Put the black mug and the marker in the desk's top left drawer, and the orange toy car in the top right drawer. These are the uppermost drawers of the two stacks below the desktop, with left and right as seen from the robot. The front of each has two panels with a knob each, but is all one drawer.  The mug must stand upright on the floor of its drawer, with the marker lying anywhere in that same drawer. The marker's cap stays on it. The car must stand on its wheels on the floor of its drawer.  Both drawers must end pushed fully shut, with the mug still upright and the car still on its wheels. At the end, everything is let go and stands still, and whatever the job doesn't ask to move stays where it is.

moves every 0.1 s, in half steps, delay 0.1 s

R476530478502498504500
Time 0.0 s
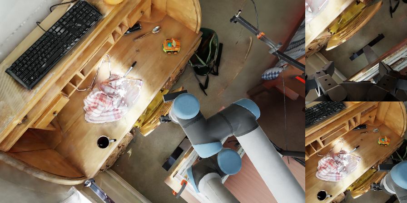C578 R525702274502600499598498521085

R450562458507498507500
R426594436509496511500
R420600431509496511500
R417608425509496511500
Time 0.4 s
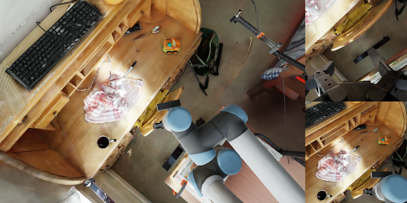C578 R516713267497600504597502523085

R417608425509496511500
R419610425509496511500
R419610425509496511500
R421610425509496511500
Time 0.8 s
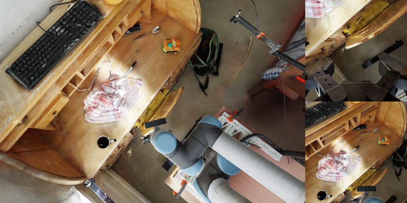C578 R500731254489599510596508525085

R423610424509496511500
R423610424509494511500
R423610424509496511500
R423610426509496511500
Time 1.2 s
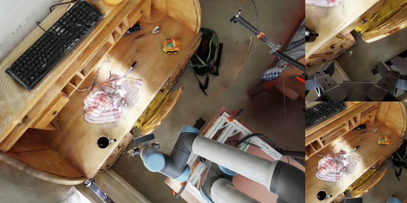C578 R484750241480597516595515529085

R423608426509496511500
R419606427509496509500
R413600425509496509500
R407592426509496509500
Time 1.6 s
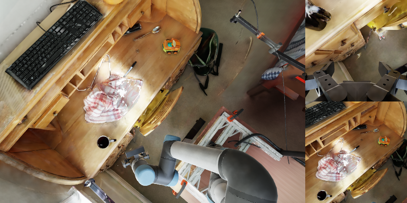C578 R469769228472594521592520532085

R403586426509496511500
R397582425509496509500
R397580425509496509500
R395578425509496509500
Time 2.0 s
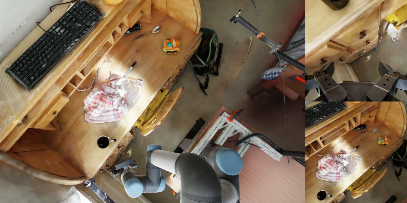C578 R453782216466591525590524535085

R397578427509496509500
R408568436507498507500
R421560445507498507500
R455536468
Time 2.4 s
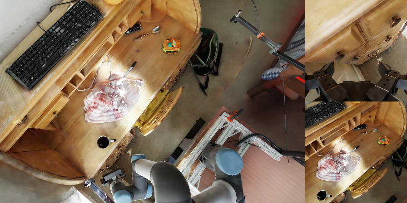C578 R432797202459587529588528539085

R483520483
R502506498
R502504498
R504504500
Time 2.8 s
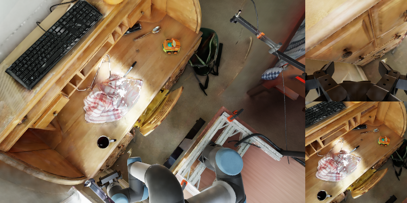C578 R428800199458586530587529540085

R504504500
R504504500
R504504500
R504502500
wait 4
R498508496491520509500
R495516492480540520500
R491520491472556526500
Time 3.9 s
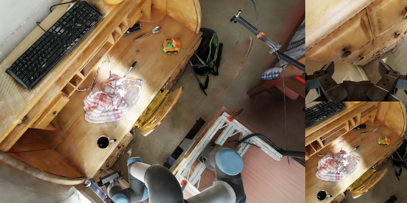C578 R428801198457585530589532533085

R491518489472556528500
R491518489472556528500
R491518489472556528500
R489520491470556529500
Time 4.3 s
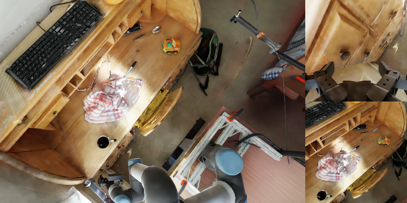C578 R427805196454583531586550494085

R487518491472556526500
R482522498474550524500
R474524502478546522500
R471526511487526515500
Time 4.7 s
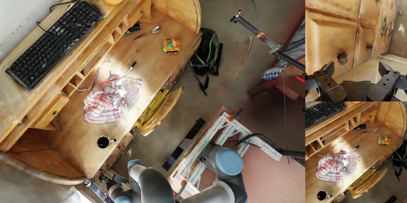C578 R425808195452581533571558461085

R471522515495512506500
R479520514
R487522507
R492516503
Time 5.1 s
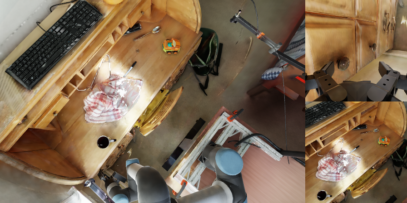C578 R421813197451580534563560450085

R494510503
R494502503
R496502502
R496500500
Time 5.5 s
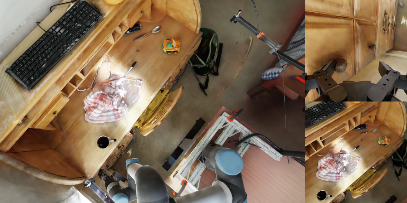C578 R421815198451580534563560450085

R496500500
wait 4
R506500495
R513500491
R532500475
R547498464
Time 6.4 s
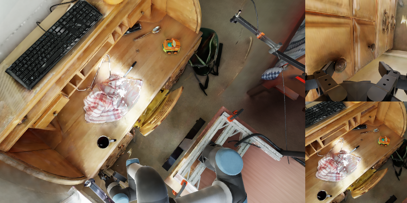C578 R421815197451580534563560450085

R568498448
R579498441
R589498434
R589498434
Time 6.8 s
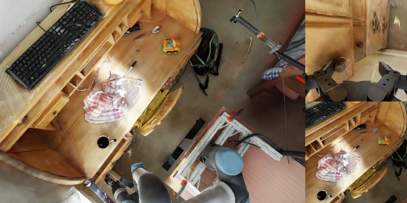C578 R431815189451580534562560450085

R588498432
R589498434
R589498434
R589498434
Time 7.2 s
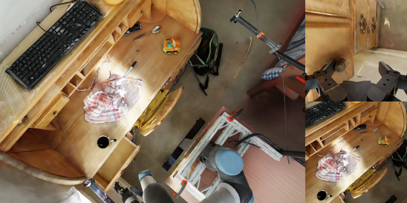C578 R446815178451580534562560450085

R577498441
R568498450
R545498466
R532498475
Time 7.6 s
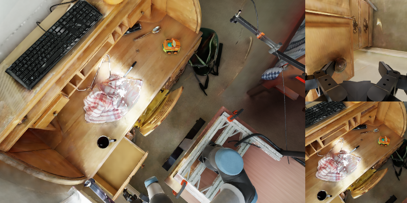C578 R461815167451580534562560450085

R515498489
R509496493
R504496498
R504496498
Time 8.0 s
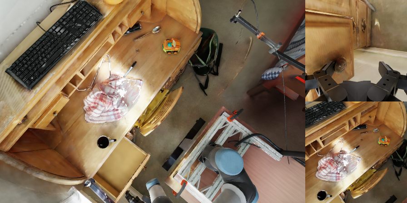C578 R464815165451580534562560450085

R504496498
R504496498
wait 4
R508468497
R517436492
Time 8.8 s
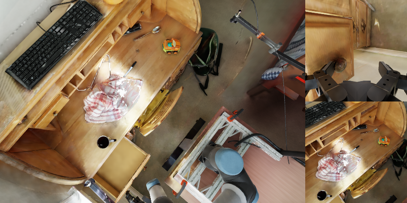C578 R464814164451580534563560450085

R554424521497500494491
R585440551497500488491
R610464585496502482482
R608478593494502482490
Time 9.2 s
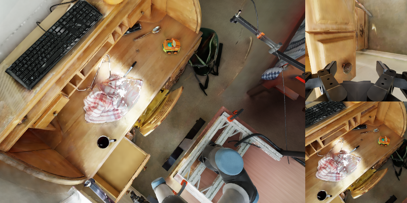C578 R475803169455583533566556449076

R588472611494502482483
R567458621495502484492
R527436626497502486488
R503426626497500490500
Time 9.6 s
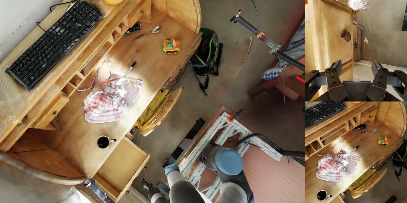C578 R491797189465588531571547447058

R481416624497500492492
R481416624497500492500
R479414624497502490493
R479416624497500490500
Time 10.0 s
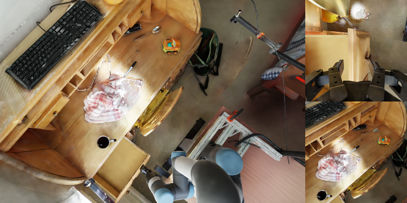C578 R489784209469591529573542446050

R477416624497500492492
R477416624497500492500
R477416626497502492493
R477418630497502490500
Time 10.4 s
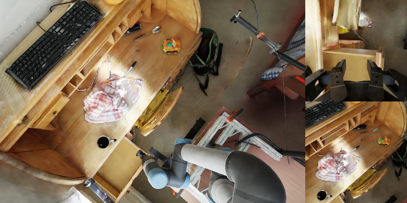C578 R485767233476593527575536445042

R478430636497502490495
R478440642497500490500
R483458646497500488500
R485468650497500486500
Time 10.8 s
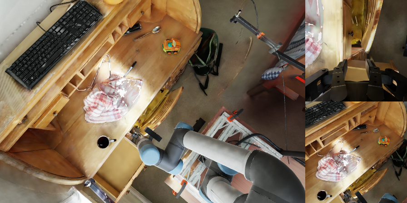C578 R482755258482595525577529444037

R487482652497502484500
R487490654497502486500
R487496654495502486500
R489496655495500486500
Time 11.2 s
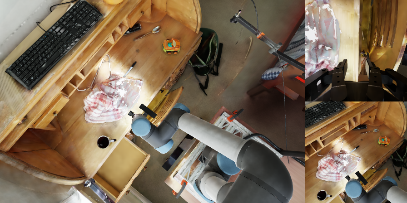C578 R480752284491597523579521443037

R483500654495500486500
R477504653497500488500
R469512651499502490500
R465518650499502492500
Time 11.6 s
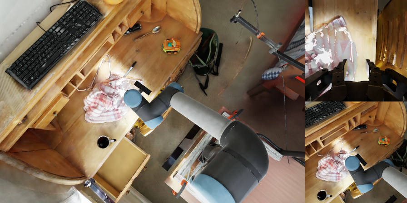C578 R476752311499598520580513442037

R459524648
R454528646
R450528645500500496500
R450530643
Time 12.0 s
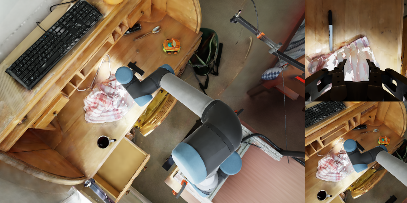C578 R470755334501598520580511441037

R457526626
R465524609
R482516566
R493510535
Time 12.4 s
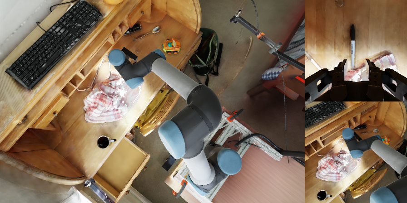C578 R461759358503598520581509441037

R501506508
R501506506
R503506506
R503504506
R503504506
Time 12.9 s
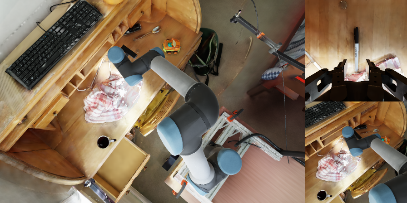C578 R460760360503598520581509441037

R500504504
hold
hold
hold
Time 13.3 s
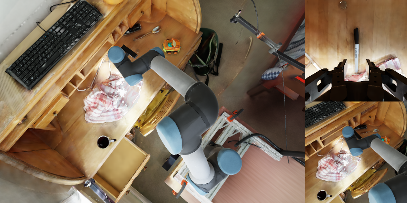C578 R460761361503598519581509441037

hold
R503522510495500494489
R506546522491500491489
R508566527491500489490
R508568525493500491500
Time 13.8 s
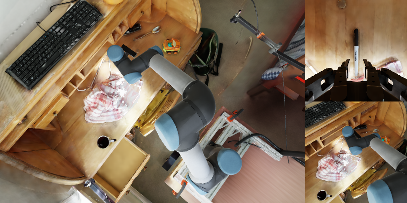C578 R461766363506598516581505441026

R508558517495500492500
R505548512
R505536506
R504532504
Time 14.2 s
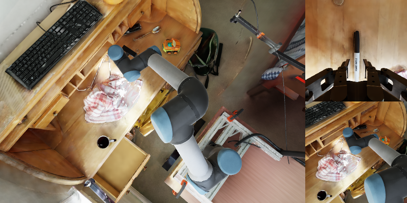C578 R462775366510599514581500441026

R504522502
R504516500
R504508500
R504506500
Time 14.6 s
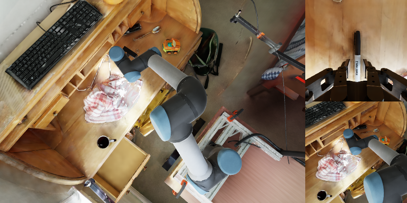C578 R462779367510599514581500441026

R504504498
R502504498
R502502498500500500474
R500500500500500500474
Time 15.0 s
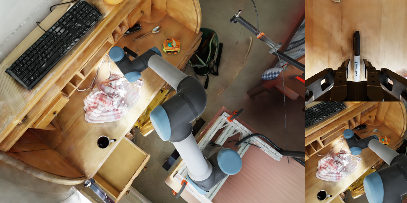C578 R462779367510599514581500441026

R500500500500500500476
R500498500500500500490
R505486506500500500490
R509472511500500500490
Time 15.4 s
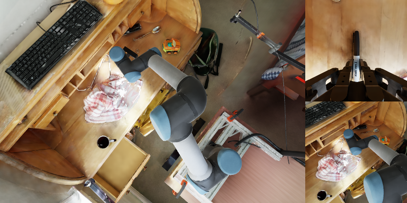C578 R462780367510599514581500441011

R511446515
R509430515
R503446512
R501472506
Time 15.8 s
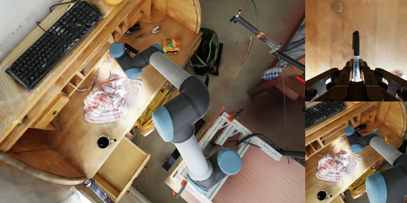C578 R464772369511599513581499441011

R498490502
R498492502
R498492502
R498492502
R498494502
R498496502
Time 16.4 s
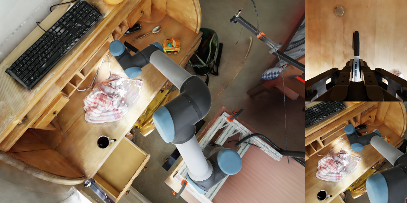C578 R464770369511599513581499441011

hold
hold
hold
R502468482500488500490
R503438466500476500490
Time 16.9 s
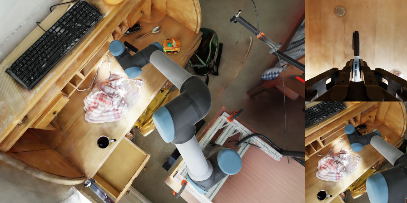C578 R464769369510599514581500442011

R506406431500458500490
R506398411500448500490
R510422379500444500490
R508450365500446500490
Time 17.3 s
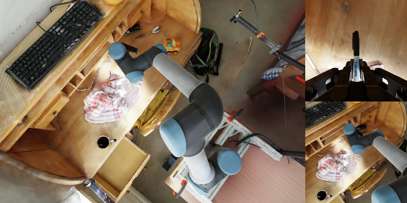C578 R465753357506599516593500464011

R509486349500452500490
R507500347500454500490
R507512345500458500490
R507514347500456500490
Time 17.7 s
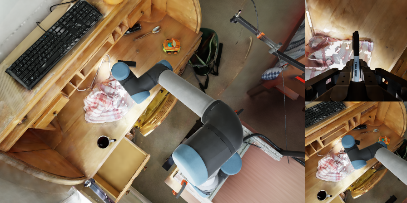C578 R467749334502598517600500491011

R509512347500458500490
R509514345500456500490
R509512345500458500490
R509514345500456500490
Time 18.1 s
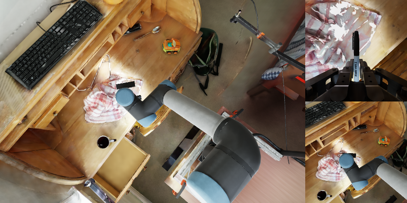C578 R468751303496598517598500521011

R509512347500458498490
R509514345498456498490
R509514345498458500490
R509516345500456500490
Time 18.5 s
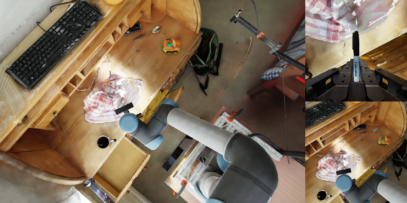C578 R470753276492599515589500546011

R501530349500460500490
R495544354500460498490
R485572369500468500490
R476590380500470500490
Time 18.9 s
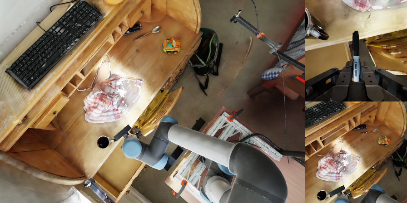C578 R469758249488598513574500567011

R467612396500478498490
R462618403500480498490
R458618411500486498490
R454612414500488498490
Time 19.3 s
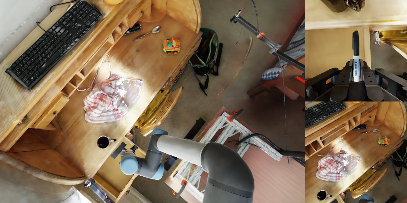C578 R462777230486598511564500577011

R451602416500494498490
R447596416
R443590419
R443590421
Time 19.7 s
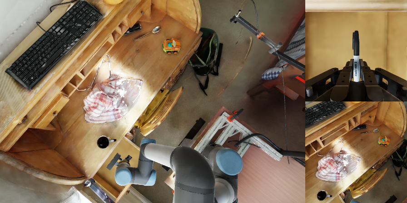C578 R454792217486598510561500580011

R450588428
R456584436
R470574456
R481564471
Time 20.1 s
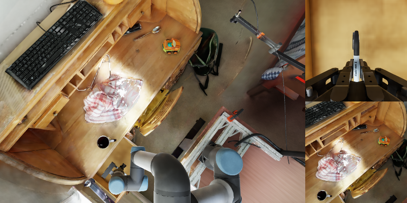C578 R443809203486598510561500580011

R493552487
R497546488
R499530494
R502520496
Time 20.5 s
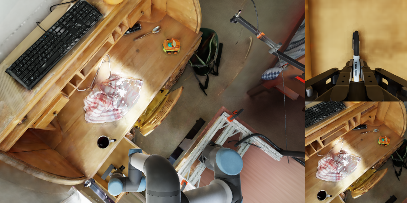C578 R441817200486598510561500580011

R502510498500500500522
R504510498500500500522
R504508498500500500522
R506508499500500498511
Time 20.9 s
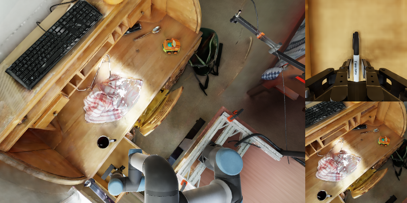C578 R440818200485598510561501580027

R506508499
R506508499
R504506498
hold
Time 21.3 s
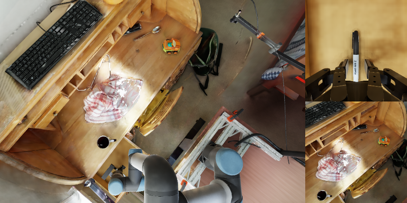C578 R441819199486599510561500580032

hold
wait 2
R502468502
R502436504
R521404532502498502500
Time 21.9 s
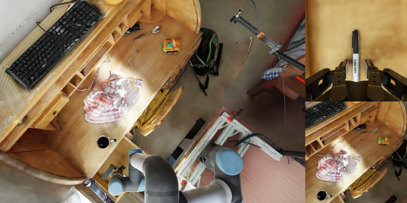C578 R441816199487599510561500580032

R539396559
R560396585504496504500
R562398589505496506500
R558398589502496504505
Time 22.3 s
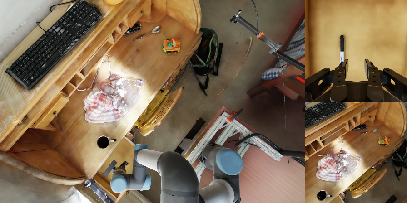C578 R449799210485598511559499581032

R552390588500496502505
R537380579498494496505
R530372572495492494500
R513364561493490491500
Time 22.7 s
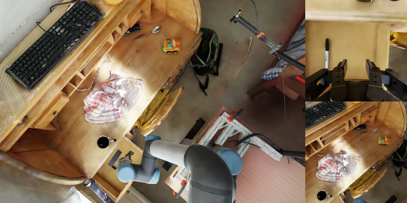C578 R458780225486598511556499583037

R505362558491490491500
R476372566491490489500
R455388578489490489500
R419426587491490491500
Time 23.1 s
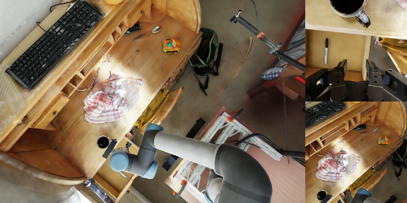C578 R458757236492600505551500586038

R401458589491490491500
R402488577493492493500
R419494563494494495500
R455498536
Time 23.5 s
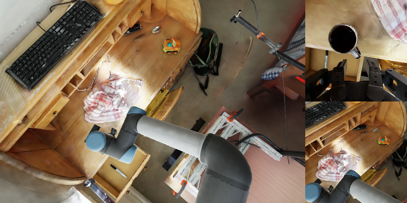C578 R442750251498600499546502589038

R477496518
R496498504
R496498502
R498498502
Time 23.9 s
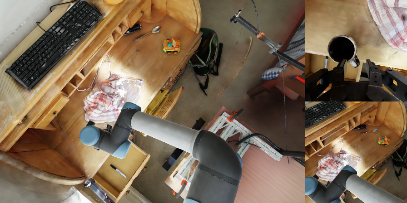C578 R437750254499600498546502589038

R498498502
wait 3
R484514503
R470530507
R468546507500500498500
R478550504
R490548501
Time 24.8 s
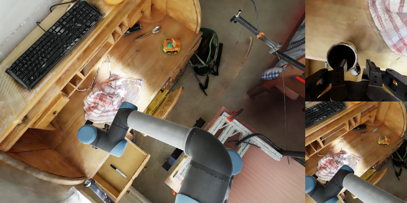C578 R433755255499600498546502589038

R496544498
R500540498
R502540498
R502528498
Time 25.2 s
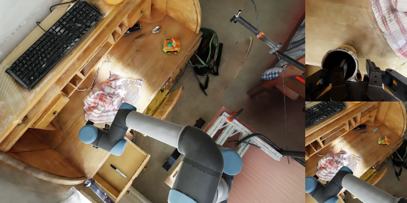C578 R432763255499600498546502589038

R502518496
R502508498500500500462
R502508498500500500462
R504506498500500500464
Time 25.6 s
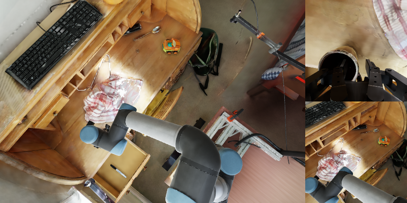C578 R432765255499600498546502589028

R504504498500500498480
R504504498500500498493
R504504498500500498493
R502492498500500500493
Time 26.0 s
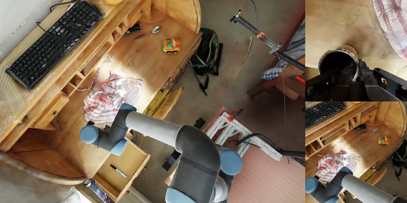C578 R432765255499600498546502589008

R502482498
R502464498
R500452498
R500460500
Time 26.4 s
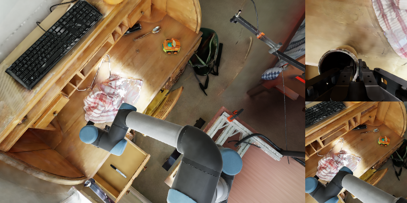C578 R432762255500600497546502589008

R498478500
R498492500
R498492500
R498492500
R498492500
R498494500
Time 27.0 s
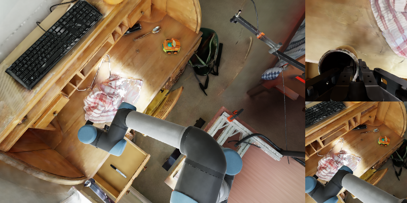C578 R432759255500600497546502589008

hold
hold
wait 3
R522498474502504500493
R546498450502508500493
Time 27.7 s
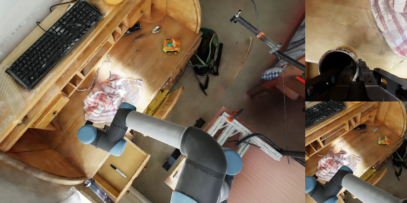C578 R432758255499600498546502589008

R575496419500514500493
R586498408500516500493
R596500397500516500493
R596502397500516500493
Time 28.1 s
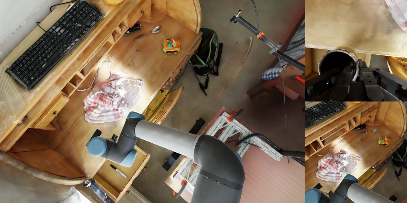C578 R445757241499600498553502585008

R583534411500514500493
R570566424500512500493
R540602456500506498493
R520616478
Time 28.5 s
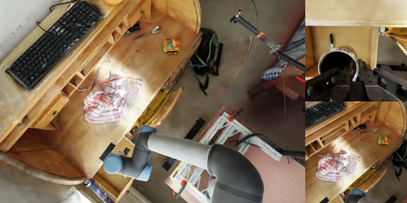C578 R459764226498600499560502580008

R504626496
R504628496
R504624498
R504622498
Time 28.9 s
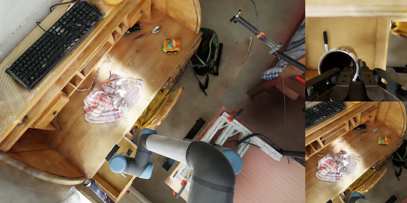C578 R459782224499600499560502580008

R506598497
R508578497
R508552497
R508546499
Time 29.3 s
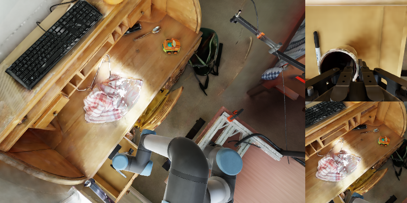C578 R459799224499600499560502580008

R506530499
R504522500
R504512500500502500527
R504510500500502500527
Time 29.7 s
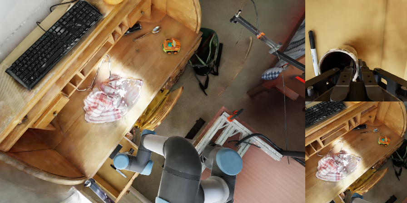C578 R459805224499600499560502580008

R504508500500500500527
R506508499500500498514
R506508499
R506504499
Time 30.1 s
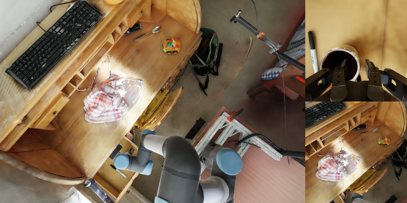C578 R459805224499600499561502580034

R504502500
R502502500
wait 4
R500468500
R500438500
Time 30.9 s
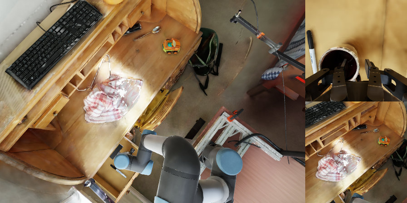C578 R460805224499600499561501579034

R505400484509500511493
R509384467518500523493
R532398433527500534484
R551424413529500538490
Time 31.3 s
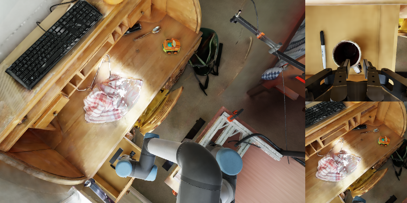C578 R460791221493600504561501579027

R575466397527500534485
R583486396525500530494
R581512395522500526489
R575522393520500526495
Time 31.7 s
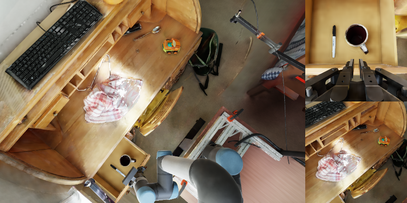C578 R472782205473594520561500580011

R534554407514500519493
R503578419509500511500
R467600439
R457600445
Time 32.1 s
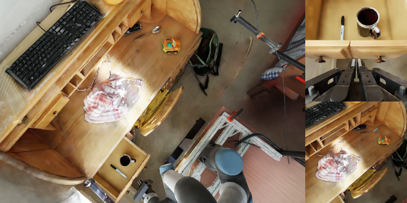C578 R479790188461587530560500580004

R452588460
R459576463
R476544478
R487522487
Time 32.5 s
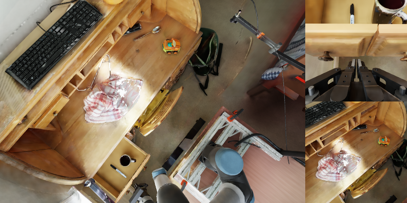C578 R471808179461587531560499580004

R498502498
hold
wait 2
R489502509
R475502516
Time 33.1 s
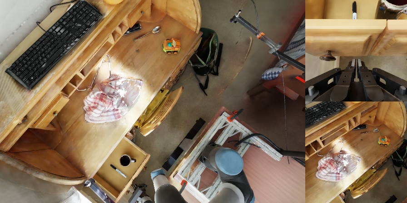C578 R470809178461587530560499580004

R464500525
R462500527
R451500538
R440502545
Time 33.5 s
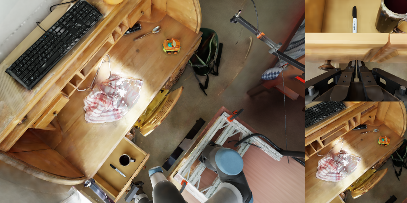C578 R465809183461587531560499580004

R426500555
R421500559
R417500561
R417500563
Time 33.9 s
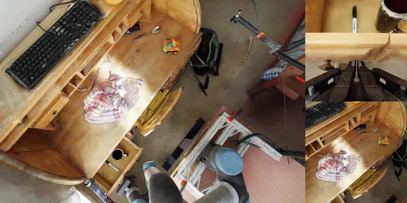C578 R452809192461587530560499580004

R417500561
R419500563
R419500561
R419500561
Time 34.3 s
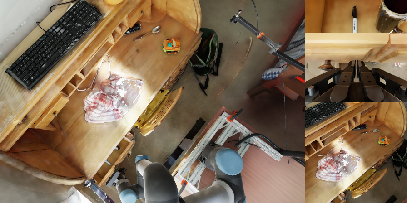C578 R439809202461587530560499580004

R428500554
R438500548
R462500529
R479500516
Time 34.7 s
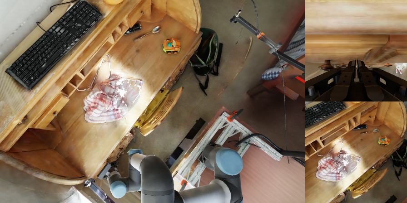C578 R425809212461587531560499580004

R494500505
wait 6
R498502500
R498502502
hold
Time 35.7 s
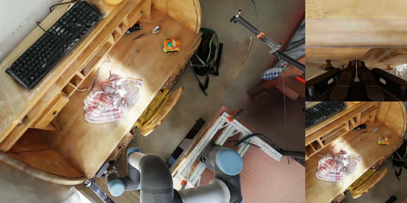C578 R424810213461587530560500580004

hold
hold
R500498500
R498498500
R498500502
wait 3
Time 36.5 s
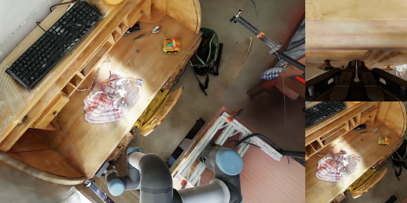C578 R423810214461587530560500580004

hold
R498498500
hold
hold
R498498502
hold
hold
R500500500
hold
R502500500
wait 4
R530484495
R559466491
R592438498500498498514
R603422509500496498507
R596406542499492494512
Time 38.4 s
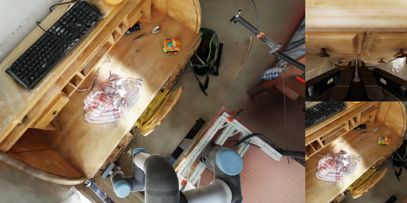C578 R435803214461587530560499580011

R578402566499490492500
R566398585499488490513
R566398585499488490507
R566398585499488490513
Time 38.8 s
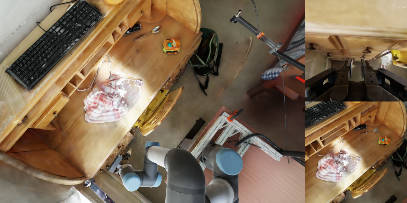C578 R449786225464589528555496583021

R566400585499488490507
R568404586499488490512
R572410590499488490506
R577424598499486492512
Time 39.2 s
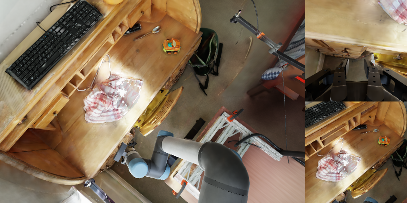C578 R461768241468591525549493587034

R583434601501484492506
R588454607503482494511
R590464609503484494505
R590484611503482494510
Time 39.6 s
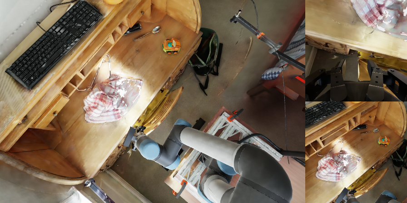C578 R476757261470593523540490591045

R590492611503482494500
R592502611506482495508
R594504612506482495500
R592504612506482495508
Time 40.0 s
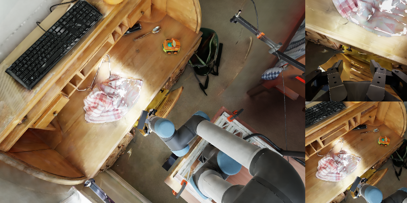C578 R492756282471593523529486595055

R592504612504482496500
R592504611504482498508
R592504611506482497500
R590502613506482495508
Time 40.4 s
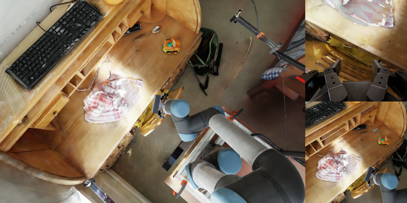C578 R507756300471593522519483597061

R588502615506482495500
R588504615506482495508
R590504615506482497500
R590504615506482495516
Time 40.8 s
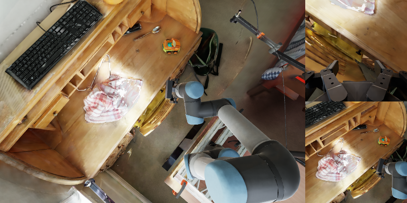C578 R526757323471593523507478597071

R590502615506482495512
R588506615506482495511
R588510615506482497500
R588524613508480495500
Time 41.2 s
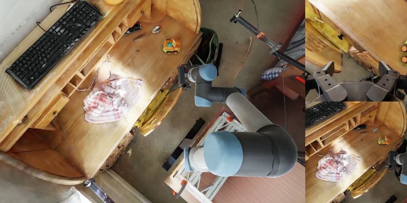C578 R543758344471593523495474597085

R588534611510480495500
R586550607512480495500
R583560603514480495500
R579576598516478495500
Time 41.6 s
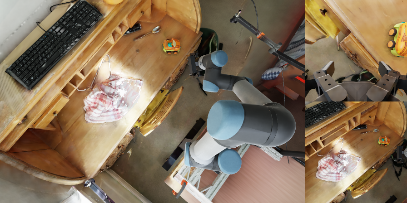C578 R559765364471592525483469593085

R576584592515478493500
R572592588518478494500
R572594586518480494500
R561582575516482495500
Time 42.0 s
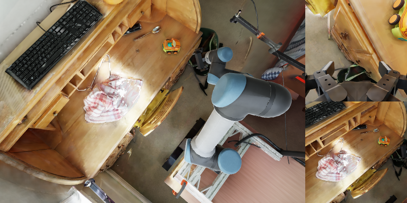C578 R573780381471591531469460586085

R552568564512486495500
R527540536508492497500
R514520519504496500500
R500504502
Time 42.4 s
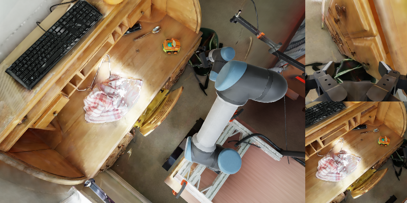C578 R581791391471589535461456581085

hold
hold
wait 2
R512526517512482495500
R527550534525466488500
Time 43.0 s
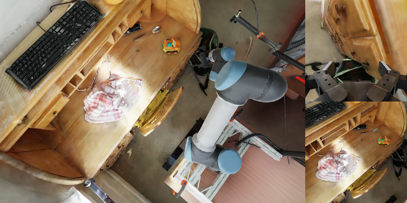C578 R581791391471589535461455581085

R541572551537450483500
R543576553539448483500
R533572553535452485500
R521566552531460485500
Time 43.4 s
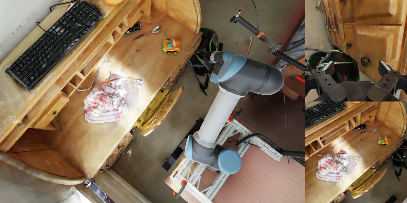C578 R588804400467583545436446554085

R498546542517478492500
R485532533508492495500
R484522521
R491524515
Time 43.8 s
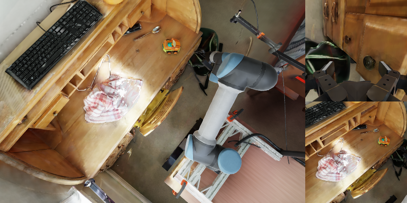C578 R588812407465580549427444539085

R497518508
R496510504
R498504504
hold
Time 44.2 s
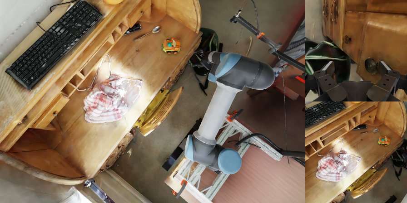C578 R587815408465580549427444539085

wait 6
R506500495
R511500491
R526500478
R540498470
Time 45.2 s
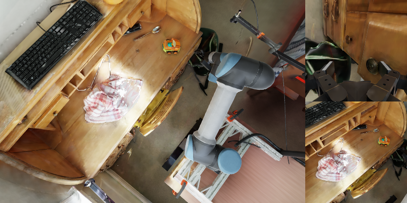C578 R588815407465580549427444539085

R560496455
R570496448
R579496441
R579498441
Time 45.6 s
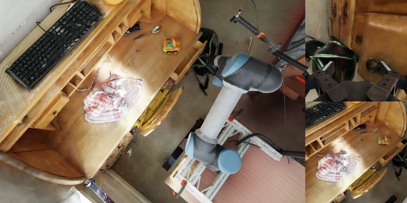C578 R598815400465580549427444539085

R581498439
R583496439
R581496439
R579498439
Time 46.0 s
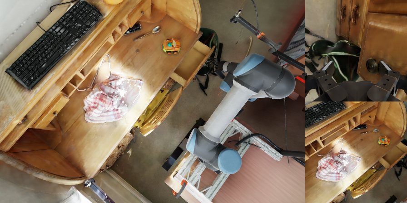C578 R612815389465580549427444539085

R568498448
R558496457
R540496470
R528496477
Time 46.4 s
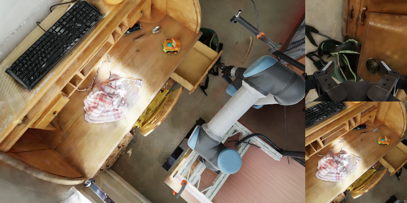C578 R623815381465580549427444539085

R513496489
R507496493
R502496498
R502496498
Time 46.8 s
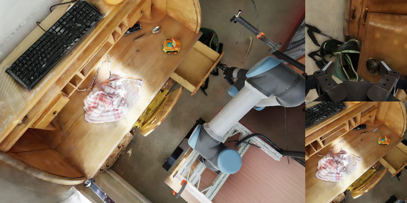C578 R626815379465580549427444539085

R502496498
R502496498
R502496498
R502496498
R507462493
R513430489
R493386485492508503500
R469370485484518505500
R439360487475526508500
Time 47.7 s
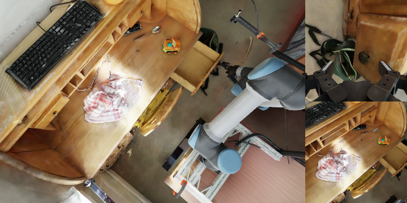C578 R626803377466581548428445543085

R427366490473530508500
R411376496471530509500
R403382496472532506500
R390394505474530504500
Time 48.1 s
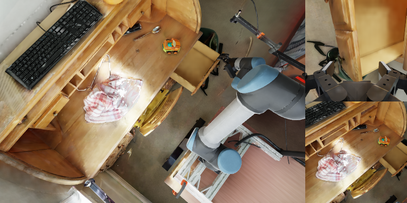C578 R612779376469587539441451564085

R382402510476530504500
R375416519478528502500
R373422519478528502500
R372424523480528502500
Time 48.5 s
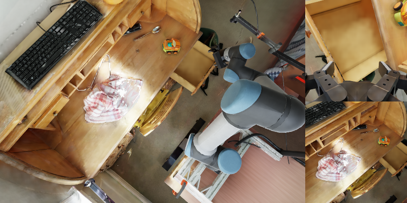C578 R591763378474592530456461581085

R370422523480528502500
R368430529480528502500
R366438534478528500500
R368466552478530500500
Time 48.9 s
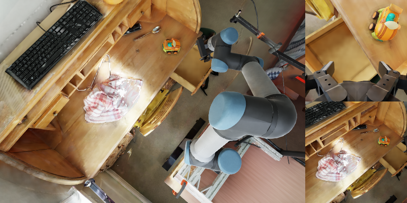C578 R567751383477595521471473592085

R371488565480530498500
R379518581482530498500
R383528586482528498500
R402534577484524497500
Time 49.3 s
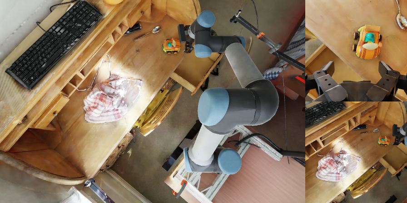C578 R544750395482597513489485598085

R419528563486520497500
R455518534492512499500
R477508516496506500500
hold
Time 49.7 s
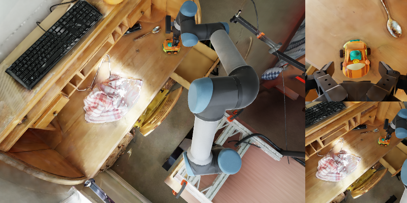C578 R531754405484598507500492600085

hold
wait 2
R494524503492496503500
R490548505487490507500
R487564507487490509500
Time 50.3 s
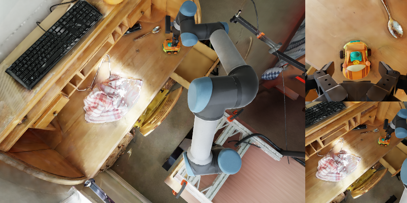C578 R530757405483598505499495600085

R488560505491492507500
R490552503
R492546501
R492542499
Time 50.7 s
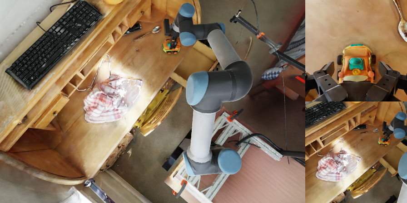C578 R528766406480598498495501600085

R492542499
R494530499
R496518498
R498506496
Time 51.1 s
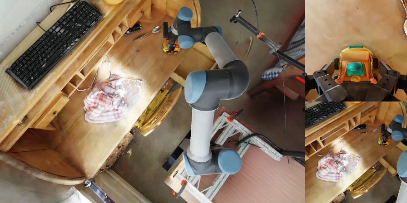C578 R527773406479598499495500600085

R500504496
R500504498500500500460
R500502498500500500460
R500502498500500500460
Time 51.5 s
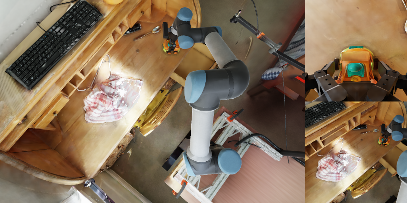C578 R526774406479598498495500600083

R500502498500500500460
R500492498500500500460
R500482498500500500460
R500464498500500500460
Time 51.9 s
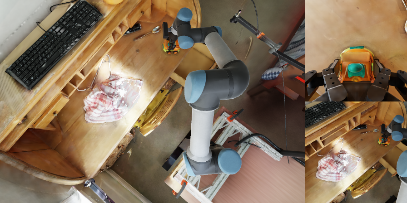C578 R526773406479598498495500600064

R500452500
R500460502
R500476504
R500488504
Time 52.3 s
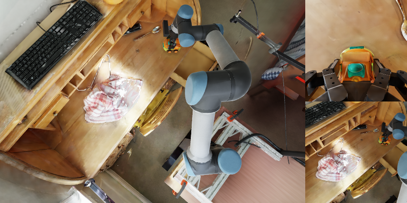C578 R526768406480598498495501600064

R500488504
R500490504
R500490504
R500492504
R500494502
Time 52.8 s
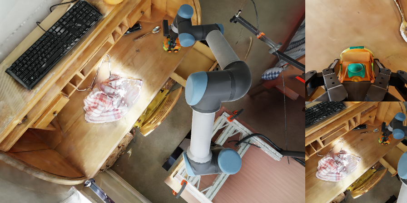C578 R526767406480598498495501600064

hold
hold
hold
hold
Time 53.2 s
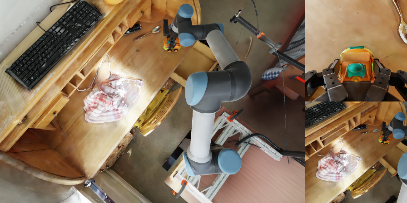C578 R526767406479598499495500600064

R532500479
R567498460
R605496437
R620496429
R630496421
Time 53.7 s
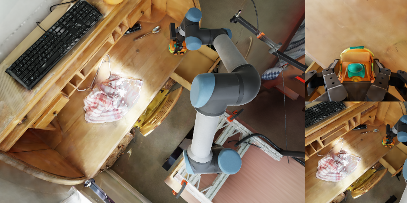C578 R539766398479598499495500600064

R630496421
R624512423
R620528427
R586570448
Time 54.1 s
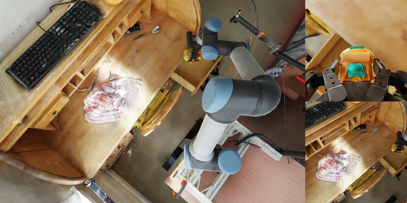C578 R562767385479598499495500600064

R555602467
R519630488
R507634493
R498636498
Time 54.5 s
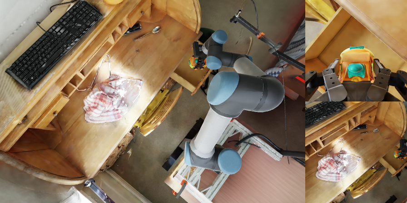C578 R571784380479598500495499600064

R498636496
R498614496
R500590496
R500560496
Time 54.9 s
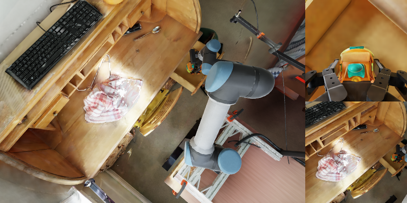C578 R571805380479598499495500600064

R500550496
R500532496
R500524498
R500512498498500500521
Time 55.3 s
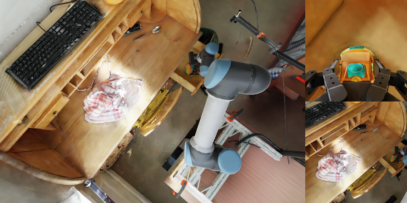C578 R571812380479598499495500600064

R500510498498500500521
R500508496498500500521
R500508496498500500514
R500508496
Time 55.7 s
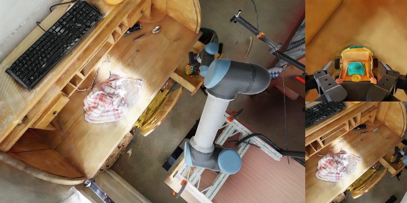C578 R571812380479598499495500600085

R500506498
hold
hold
hold
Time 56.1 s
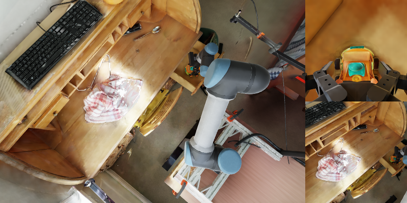C578 R571813380479598498495501600085

hold
R500466500
R500434500
R508388497502512504500
R516368495503522508500
R547366484508544519480
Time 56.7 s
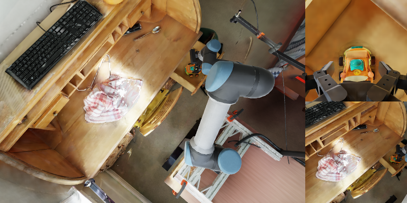C578 R572801380478598499498501600085

R570380478508556525480
R605428461510560527460
R623462455508552523475
R634496448508546519460
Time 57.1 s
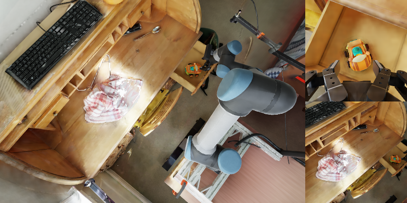C578 R586783375466593513531498595056

R636498450506544520473
R619530458506538518463
R604556467505534516478
R557594489503520508485
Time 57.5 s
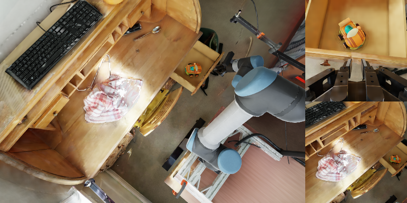C578 R609786367460588526555500584013

R524612504502510504500
R495612514
R495596512
R495554508
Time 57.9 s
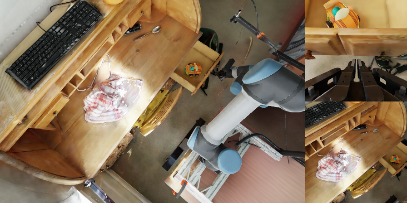C578 R614805367460587530560500580005

R498526504
hold
hold
hold
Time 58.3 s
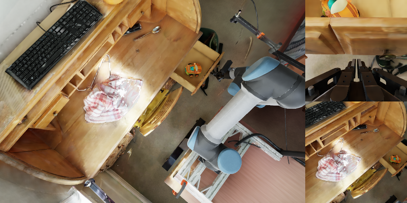C578 R614810368460587530560500580005

hold
R487498511
R475500518
R464500527
R464500527
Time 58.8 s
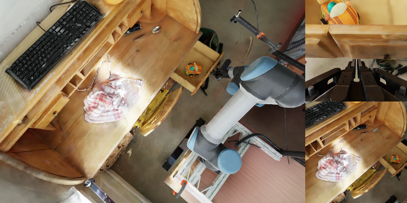C578 R611810370460587530560500580005

R451500538
R440500545
R427500557
R421500559
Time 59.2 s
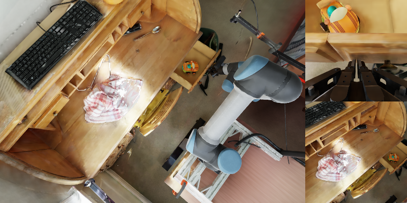C578 R602810377460587530560500580005

R417500561
R417500561
R419500561
R417500561
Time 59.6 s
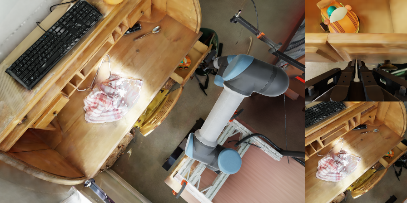C578 R590810386460587530560500580005

R419500561
R417500561
R428500554
R438500546
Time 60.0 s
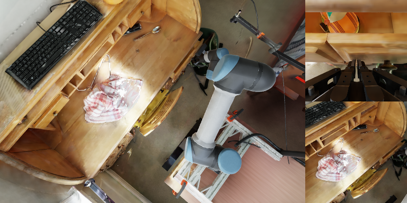C578 R573810399460587530560500580005

R464500525
R481500514
R496500502
hold
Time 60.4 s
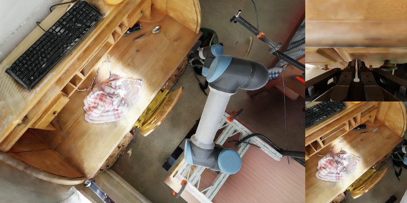C578 R567810403460587530560500580005

hold
hold
hold
R498502500
hold
R498500500
R498500500
hold
R498500502
hold
hold
R498500500
hold
hold
R498500502
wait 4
R502500498
R502498498
hold
hold
hold
R519490486500500500522
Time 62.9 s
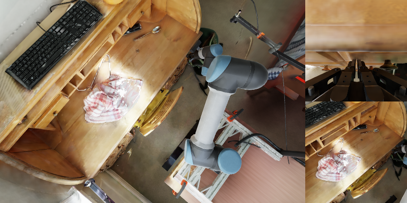C578 R566810404460587530560500580005

R536484473500500500522
R558470457500500500540
R568460450500500500540
R562456454500500500540
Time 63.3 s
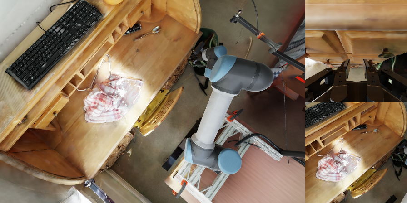C578 R573807398460587529560501580032

R551462463500500500540
R528476479500500500534
R517486488502500500521
R506494497502500500508
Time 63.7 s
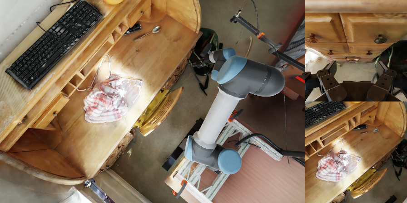C578 R581802392460587529560501580081

R504496500
R502496500
R502496500
R502496500
hold
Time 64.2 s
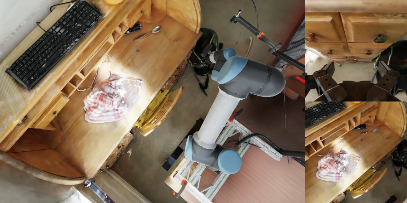C578 R581801392460587530560500580084

hold
hold
hold
hold
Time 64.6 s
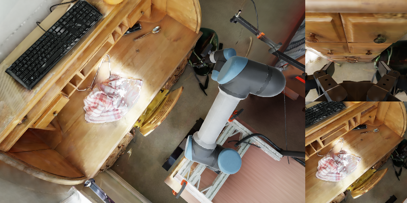C578 R581801392460587530560500580084

hold
hold
hold
hold
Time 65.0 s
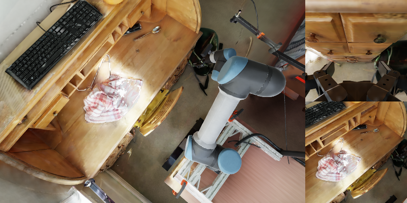C578 R581801392460587530560500580084

hold
hold
hold
hold
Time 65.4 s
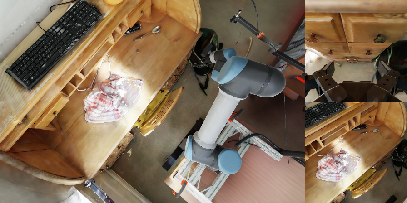C578 R581801392460587530560500580084

done
